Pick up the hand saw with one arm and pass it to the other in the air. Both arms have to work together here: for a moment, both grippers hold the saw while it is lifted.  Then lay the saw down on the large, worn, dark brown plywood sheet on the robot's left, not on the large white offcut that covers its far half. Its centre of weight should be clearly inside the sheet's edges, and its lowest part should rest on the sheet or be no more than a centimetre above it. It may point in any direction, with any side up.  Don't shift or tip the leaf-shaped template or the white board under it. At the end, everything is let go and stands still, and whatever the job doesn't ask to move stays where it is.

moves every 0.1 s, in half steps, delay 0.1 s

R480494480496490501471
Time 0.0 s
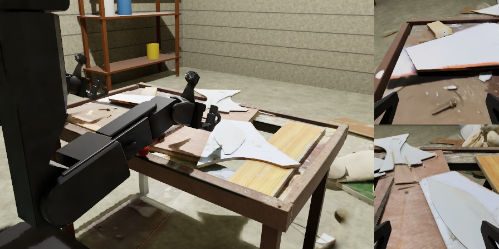C522 R513578459555535576581500441099e450577355 L420579527554537576581501441100e341577436

R458488459492480503471
R435480418487472502483
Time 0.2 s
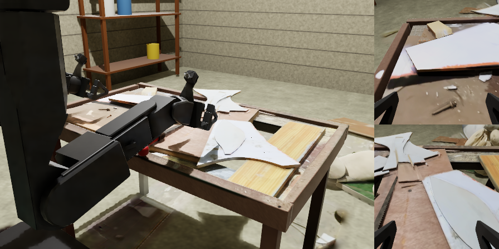C522 R509577456549538578585500447069e450575350 L420579527554537576581501441100e341577436

R422480396482466503500
R419474386484464502500
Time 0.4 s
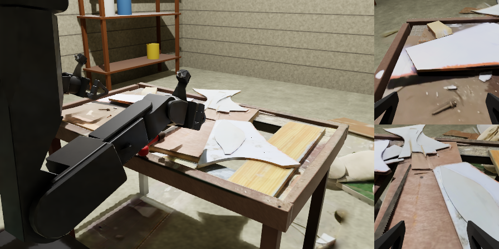C522 R500576447537545581591500458069e451572338 L420579527554537576581501441100e341577436

R424474385484464499500
R424486392481460501500
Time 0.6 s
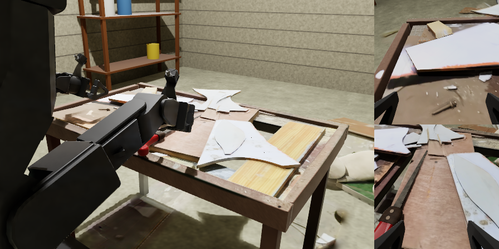C522 R492574436526549583596499471069e452565325 L420579527554537576581501441100e341577436

R421496399478454504500
R444506430480458500500
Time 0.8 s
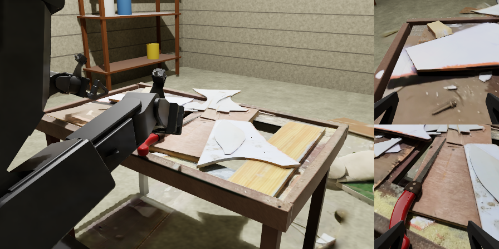C522 R483574427510555583599500488069e456556313 L420579527554537576581501441100e341577436

R461516457481464501500
R473528497491482504500
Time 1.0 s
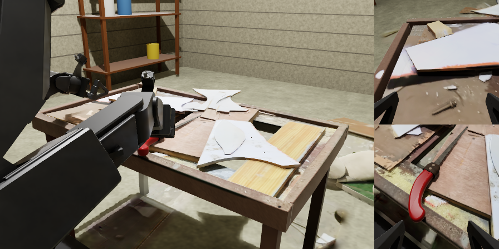C522 R478575422499561579600499502069e462550308 L420579527554537576581501441100e341577436

R481542521496496501500
R483542535
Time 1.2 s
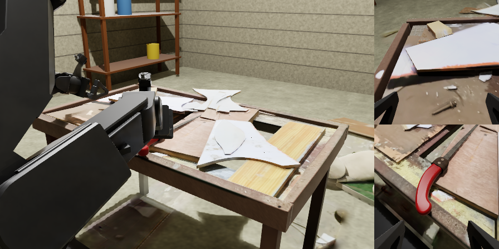C522 R476579423498563578600499504069e462552310 L420579527554537576581501441100e341577436

R491528539
R500514524
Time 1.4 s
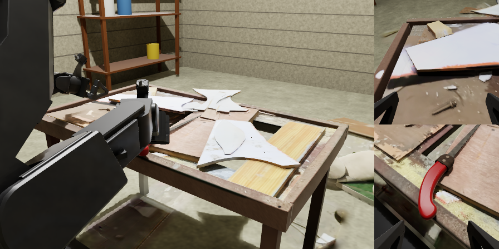C522 R476581426498562578600499504069e462554312 L420579527554537576581501441100e341577436

R499508513
R498502507
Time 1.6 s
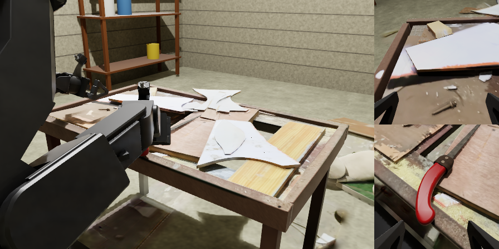C522 R476581426498562578600499503069e462554312 L420579527554537576581501441100e341577436

R498502507
R498502507
R498502507
R499502506
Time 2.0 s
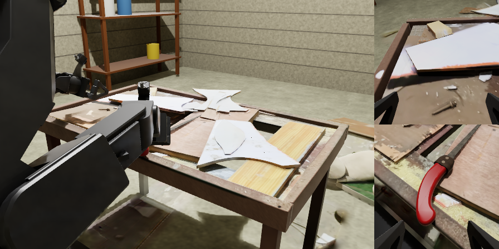C522 R476582427498562578600500503069e462554313 L420579527554537576581501441100e341577436

hold
hold
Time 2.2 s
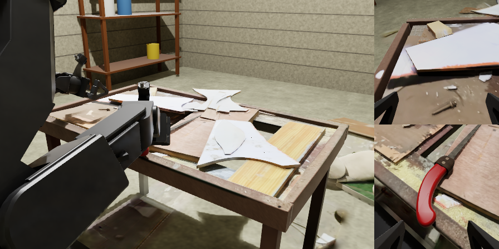C522 R476582427498562578600500503069e461555313 L420579527554537576581501441100e341577436

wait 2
R491512519
R482526536
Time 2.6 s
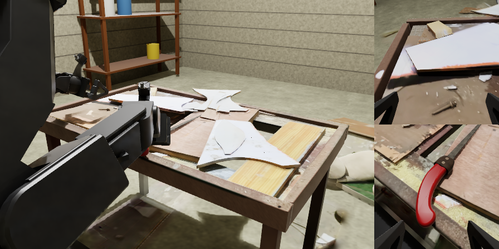C522 R476583428498562578600498503069e461556315 L420579527554537576581501441100e341577436

R476534552501502502500
R480540554
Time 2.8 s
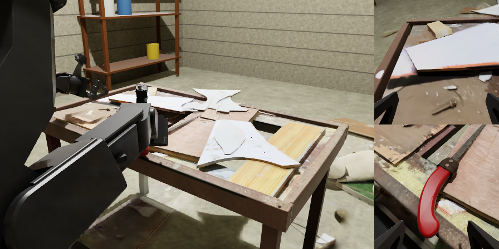C522 R473586433499562578600498503069e459560319 L420579527554537576581501441100e341577436

R487536547
R493530535
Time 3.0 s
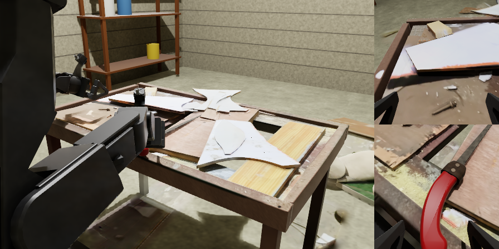C522 R472589438499561579600499503069e458563323 L420579527554537576581501441100e341577436

R500522517500502500486
R500514510501502502486
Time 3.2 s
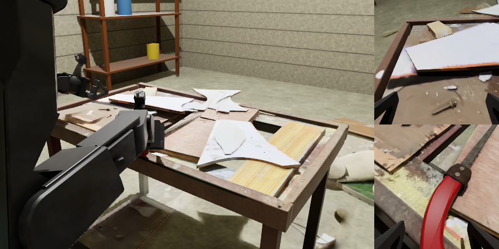C522 R472592440499561579600499502059e457565326 L420579527554537576581501441100e341577436

R500506503500500503460
R501502502498500501460
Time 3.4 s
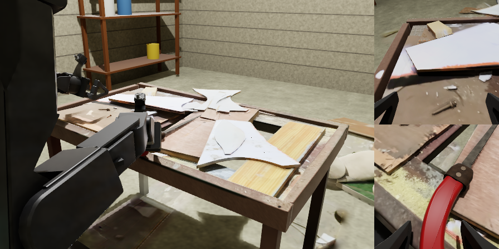C522 R472592441499561579600499502042e457565326 L420579527554537576581501441100e341577436

R501498502500500500460
R498498501500500500469
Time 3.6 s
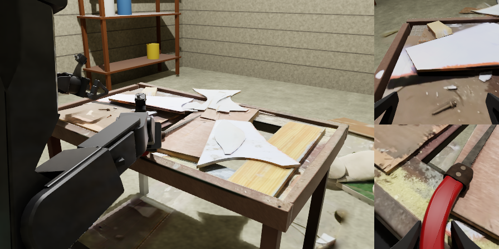C522 R472592441499562579600499502032e457565327 L420579527554537576581501441100e341577436

R500498500500500500469
R498498501501500502469
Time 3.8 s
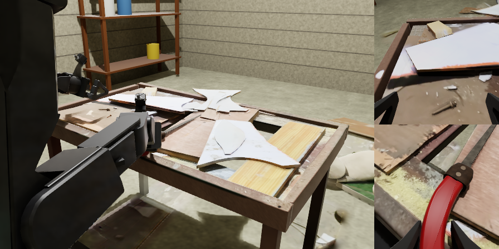C522 R472592441499562579600499502032e457565327 L420579527554537576581501441100e341577436

R503478498506502498490 L499482491502516503466
R510458493510504493490 L496466481508532507466
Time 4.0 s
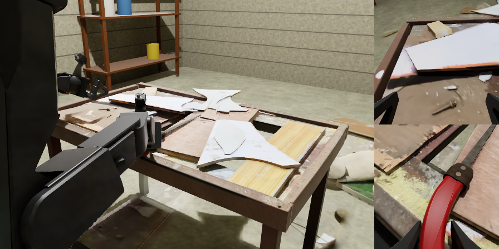C522 R472591441500561579600498502032e457565327 L422578525560537571576501435076e338576438

R511426492515500487490 L483442477515544511480
R515408489516494481490 L486442463515552514500
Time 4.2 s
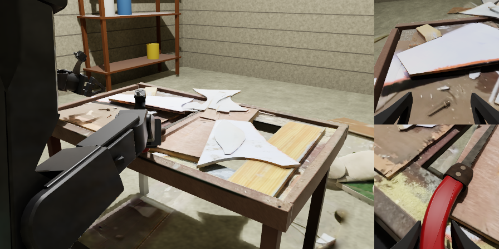C522 R472586442501557582600496501032e458565326 L421574524568536564567505426063e333573442

R510418497509476479490 L493446453518554514500
R506434505502460479490 L503450446517554513500
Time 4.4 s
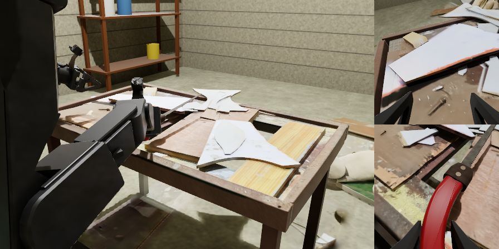C522 R471579441498555584599491508032e462563326 L421568519578536552551512415065e324569448

R508448524501452477490 L508460440515554514500
R500460530499450478490 L514460441517554513500
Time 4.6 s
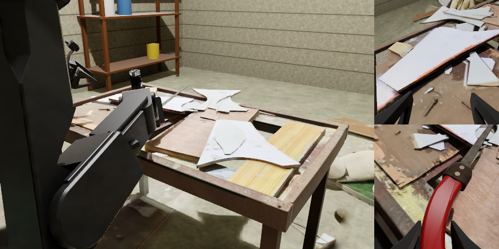C522 R472573444488555583595483525032e473561328 L421566512585539537533517407065e317564454

R493484528494452482490 L519462444517556513500
R498496524493454483490 L521462447515556511500
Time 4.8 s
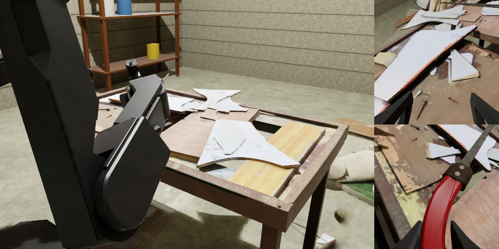C522 R469571447476557579588478542032e483559334 L423562505589541521512522403065e314559462

R497496527491454484490 L521474450515554511500
R497496530491454484490 L520484453517554513500
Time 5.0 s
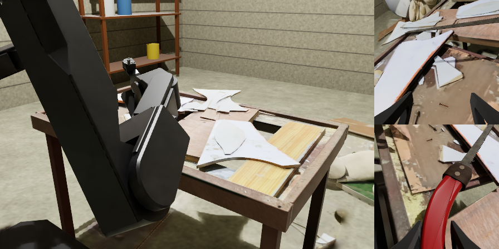C522 R467570450466560572578475558032e492556341 L425559499590544505491528404065e313555470

R494498532493454483490 L523492456514554512500
R494502532493454483490 L522498466512552513500
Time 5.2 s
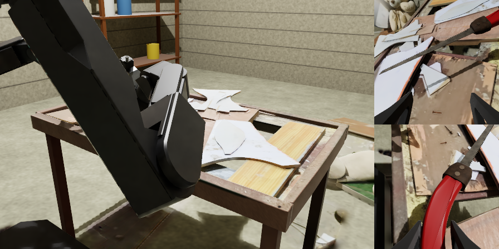C522 R465570453457564564564472571032e499553350 L428558493587547488470532410065e316551478

R489502535492456486490 L522506472512552513500
R485500541492456486490 L521510475512552513500
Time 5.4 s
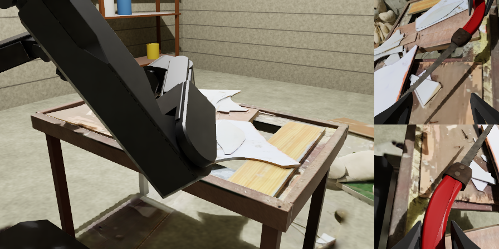C522 R464570455451569554549471582032e505550360 L430558488581551472451534420065e320548485

R471498546496460491490 L520514480512550513500
R464498546495468494490 L524516482512550513500
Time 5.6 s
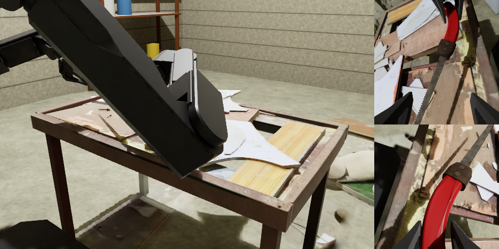C522 R462570460447572544534471589032e508548370 L430559485572557460435535433065e326545492

R470502534496482498490 L535522480506530508500
R478500524499490498490 L545524477500510503500e545500517
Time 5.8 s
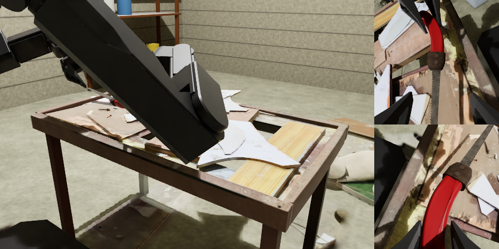C522 R457571464445574538526472592032e508547378 L435561483565561454426536443065e333543496

R490500510e506490515 L530526473e520500507
R495498504e512486506 L519524479
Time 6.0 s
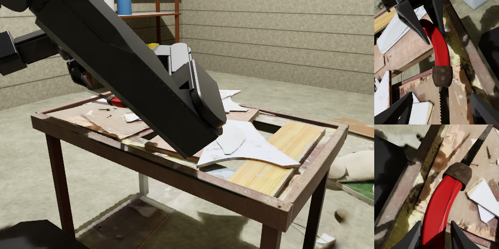C522 R455570465443574537525472593032e509546380 L436564480563561452425534443065e335544497

R506498501 L515508494
R510500497 L512500493
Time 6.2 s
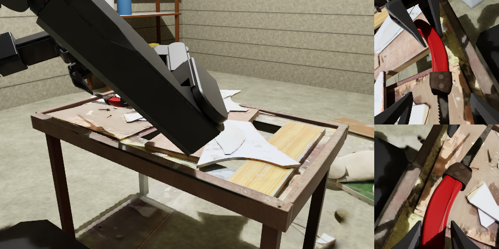C522 R455570465443573537525472593032e509546381 L437564480563561453425534444065e336544497

R510500497 L506502498
R510500497 L504502499
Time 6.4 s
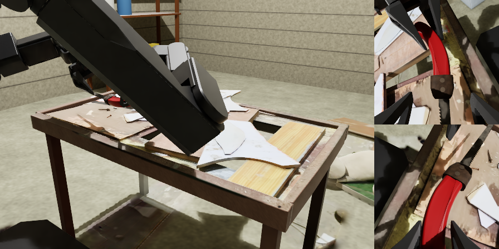C522 R455571465443574537525472593032e509546381 L437564480563561452425534444065e336544497

R510500497 L504502499
R509498499 L504502499
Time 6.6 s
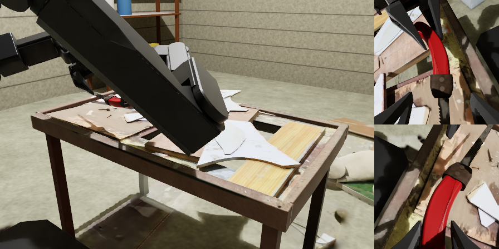C522 R456571465444574537525472593032e509546380 L437565480563561452425534444065e336544497

R504498499 L504500499
L504500499
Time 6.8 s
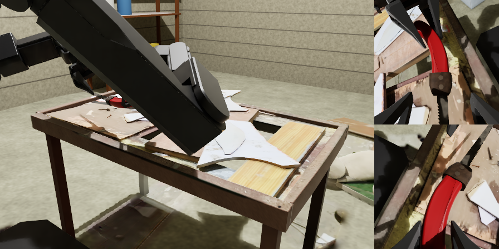C522 R456571465444574537525472593032e509545380 L438565480563561452425534444065e336544497

hold
hold
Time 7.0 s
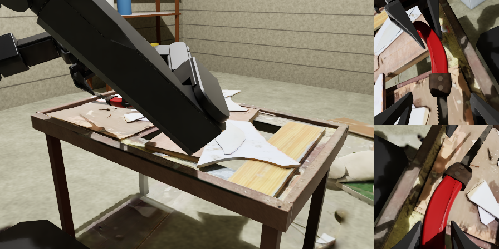C522 R456571465444574537525472593032e510545380 L438565480563561452425534444065e337544497

hold
hold
L516514488500498497487
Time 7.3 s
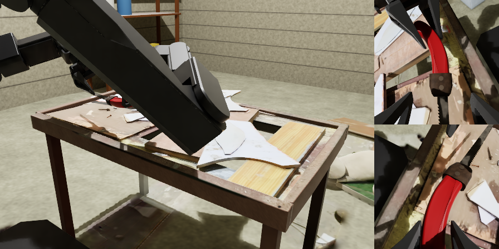C522 R456571465444574537525472593032e510545380 L439565480564562453425535444062e337545497

L533528478500496497487
L539530462495498496493
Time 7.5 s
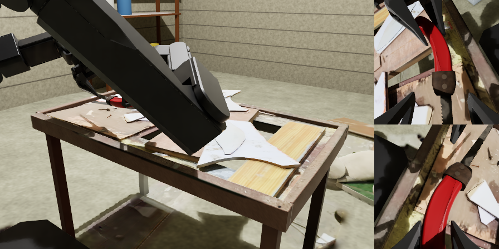C522 R456571465444574537525472593032e510545380 L442566479565561455426537444051e340547496

L530538463e521524485
L517530475e509508496
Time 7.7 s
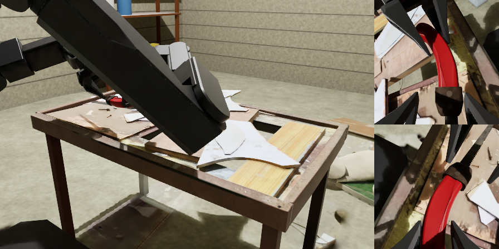C522 R456571465444574537525472593032e510545380 L446570475566560454427537442051e343549494

L504524485
L501510494498500501460
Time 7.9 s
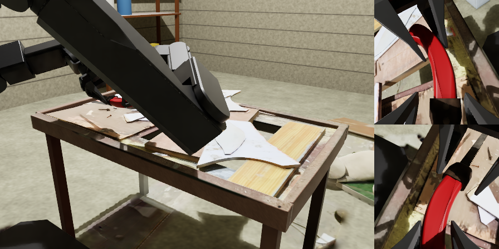C522 R456571465444574537525472593032e510545380 L447572474565560454427536443051e343549494

L500506493498500501460
L498504494498500501462
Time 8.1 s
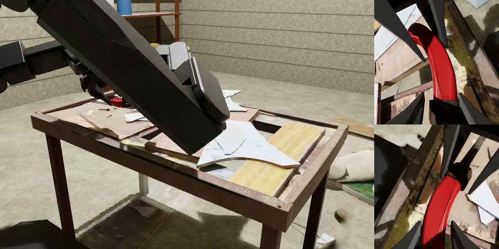C522 R457571465445574538526472592032e510545380 L447572474565560454426536443028e343550494

R494500499 L499500498497498500473
R494500499 L499502498497498500473
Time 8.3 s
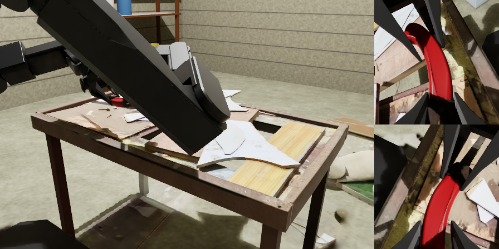C522 R457571465445574538526472592032e510545380 L447572474565560454426536443028e343550494

R496498501 L499502498497498500473
R496500501
hold
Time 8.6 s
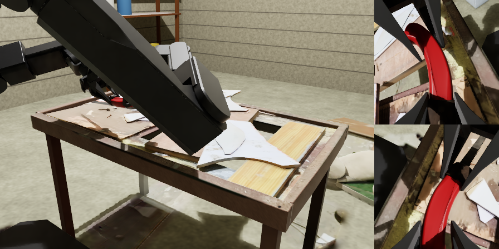C522 R457571465445574538526472592032e510545380 L447572474565560454426536443028e343550494

hold
hold
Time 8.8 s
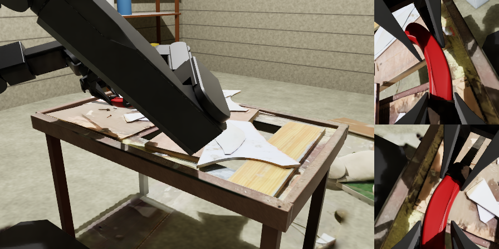C522 R457571465445574538525472593032e510545380 L447572474565560454426536442028e343550494

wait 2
R497498500500500503531
R497498500500500503531
R500500500500500500528
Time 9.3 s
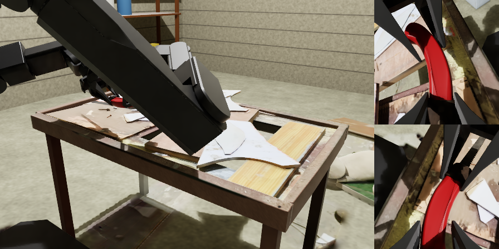C522 R457570465444574538525472593053e510545380 L447572474565560454427535442028e343550494

R500502500500500500509
hold
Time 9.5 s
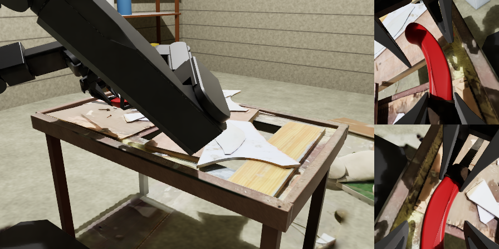C522 R457570465444574538525472593061e510545380 L447573474565560454427535442028e343550494

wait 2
R517478490
R533456478
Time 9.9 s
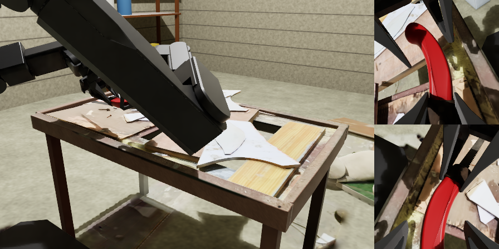C522 R456568464441572537525473593061e511544379 L447573474565560454427535442028e343550494

R562434467 L491502514495494506490
R579428462500504493500 L480504527488486511490
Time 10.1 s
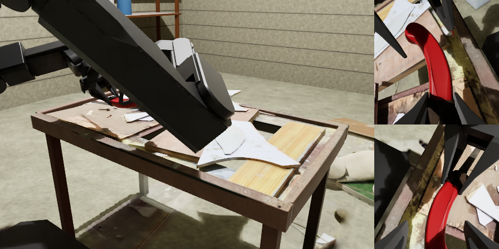C522 R460562461441572537525473593061e514539377 L447572473565559452426533441028e343550494

R565444470500504493500 L465528548485476521490
R543462478500502493500 L449546562480470527490
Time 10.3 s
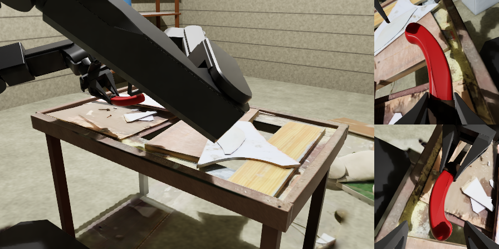C522 R467555458443573538526472593061e519532373 L445572477566559454431523431028e340548494

R519482486 L445574557478468531490
R512494493 L451588545476468532490
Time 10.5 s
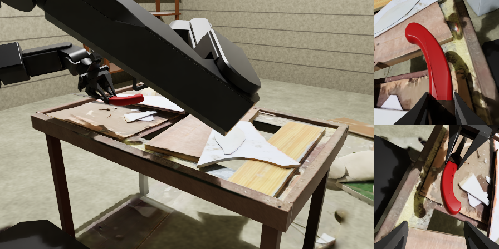C522 R468554457443573538525472593061e520531372 L442576482566561456437514424028e337548494

R509500496 L462590530482480523490
R509500496 L467590522492490516490
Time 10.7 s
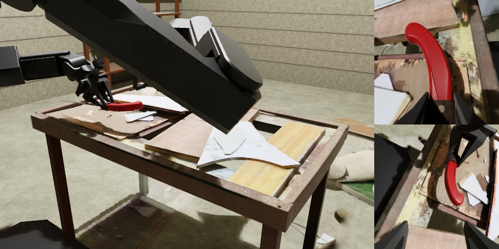C522 R468554457443573538525472593061e520530372 L439584485566562456442504419028e335548493

R509500496e510482493 L476576515498494511490
R509500496e510480493 L486558505499498506490
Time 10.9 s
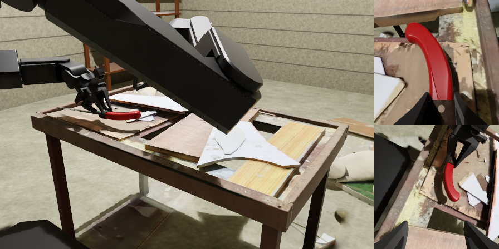C522 R467554457442573537526473593061e521529372 L436592487564564458444501417028e335549492

R512500496 L498534497
R506500501 L502522496
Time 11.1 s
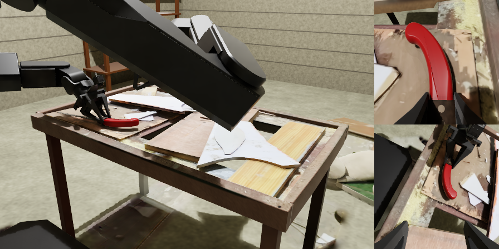C522 R469554456443574537525472593061e521528372 L436595487564564457444501417028e335550491

L498514497501500502525
L498510497500500503525
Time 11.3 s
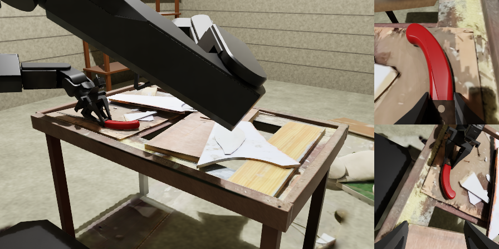C522 R469554456444574538526472593061e521528372 L436596487564564457444501417029e335550491

L496508495498500501522
L498508497
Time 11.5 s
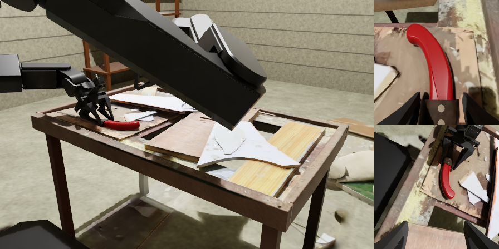C522 R469554456444574538525472593061e522528372 L436596488564564457444501417051e335550491

L498508497
L496508495
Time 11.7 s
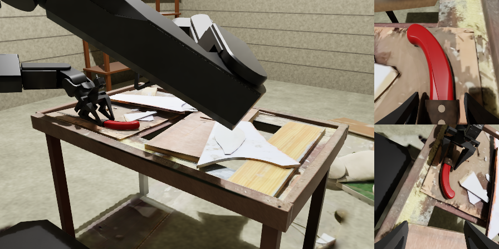C522 R469554456444574538525472593061e522528372 L436596487564564457444501417051e335550491

L498506497
L486482505
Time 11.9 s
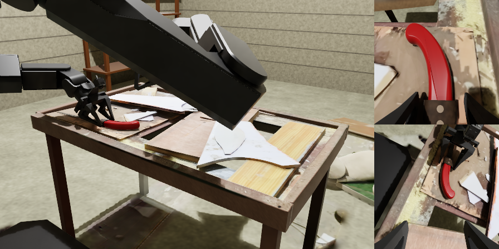C522 R469554456444574538525472593061e522528372 L436596487564564457444500417051e335551490

L476456515
L464424526
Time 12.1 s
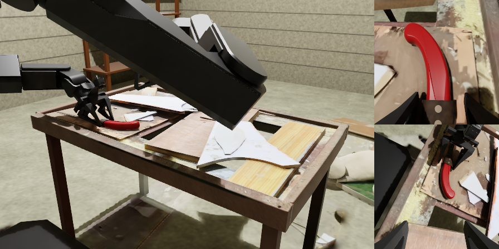C522 R469554456444574538525472593061e522528372 L435594486564563455444497417051e334550491

L455406540507500500500
L465412538510502500500
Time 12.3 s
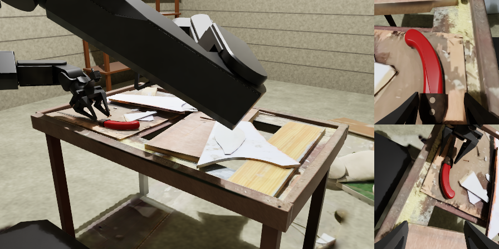C522 R469554456444574538525472593061e522528372 L430587488563563455445495417051e330546493

L478420528510502497500
L489454513508502497500
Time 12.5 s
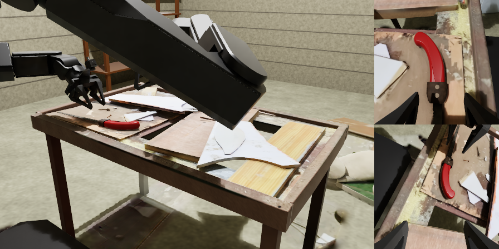C522 R469554456444574538525472593061e522528372 L429578492564563457445498417051e327541495

L491482504
L495490504
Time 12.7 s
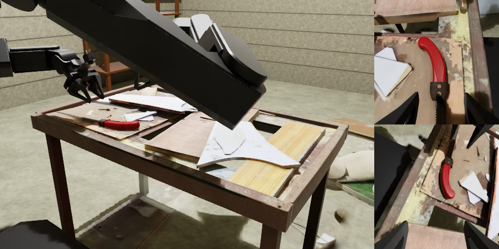C522 R469554456444574538525472593061e522528372 L428578492564564457445499417051e326541496

L495490504
L495492504
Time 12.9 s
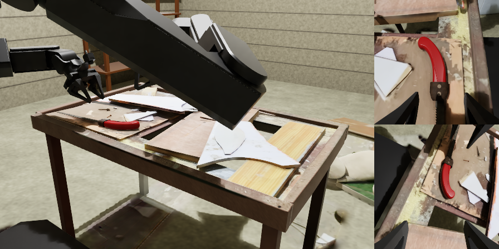C522 R469554456444574538525472593061e522528372 L428577492564564457444499417051e326540496

L495494506
L496496505
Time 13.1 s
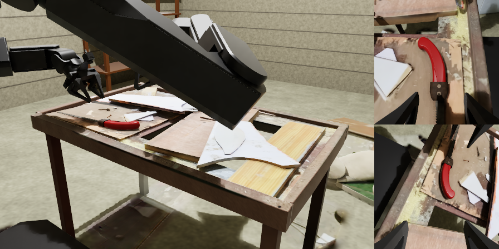C522 R469554456444574538525472593061e522528372 L428577492564564457444500417051e326540496

hold
hold
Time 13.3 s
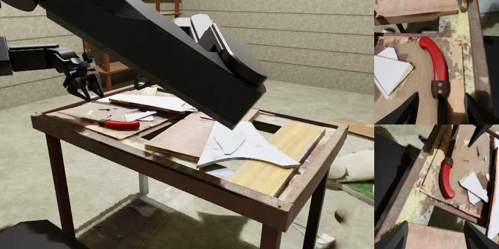C522 R469554456444574538525472593061e522528372 L428577492564564457444500417051e326540496

hold
hold
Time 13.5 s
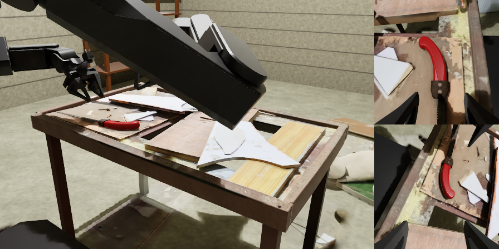C522 R469554456444574538525472593061e522528372 L428577492564564457444500417051e326540496

hold
hold
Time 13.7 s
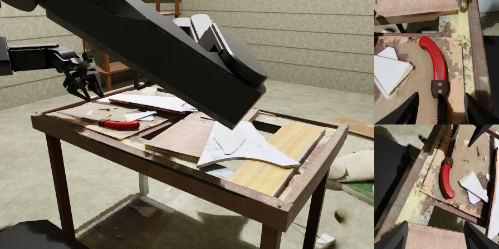C522 R469554456444574538525472593061e522528372 L428577492564564457444500417051e326540496

hold
hold
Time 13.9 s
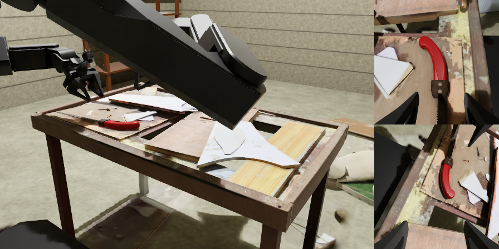C522 R469554456444574538525472593061e522528372 L428577492564564457444500417051e326539496

hold
hold
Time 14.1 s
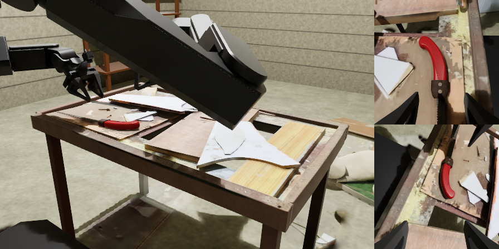C522 R469554456444574538525472593061e522528372 L428577492564564457444500417051e326539496

hold
hold
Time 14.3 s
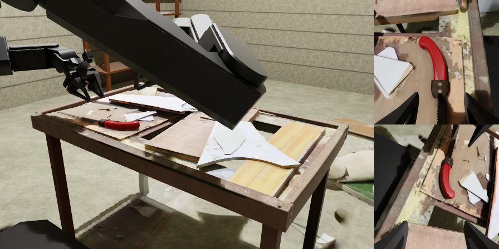C522 R469554456444574538525472593061e522528372 L428577492564564457444500417051e326539496

hold
hold
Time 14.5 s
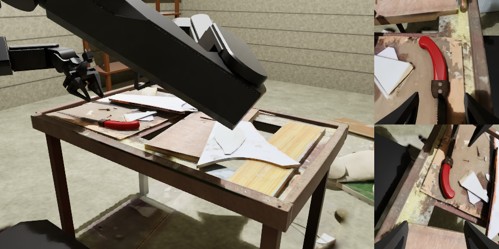C522 R469554456444574538525472593061e522528372 L428577492564564457444500417051e326539496

done
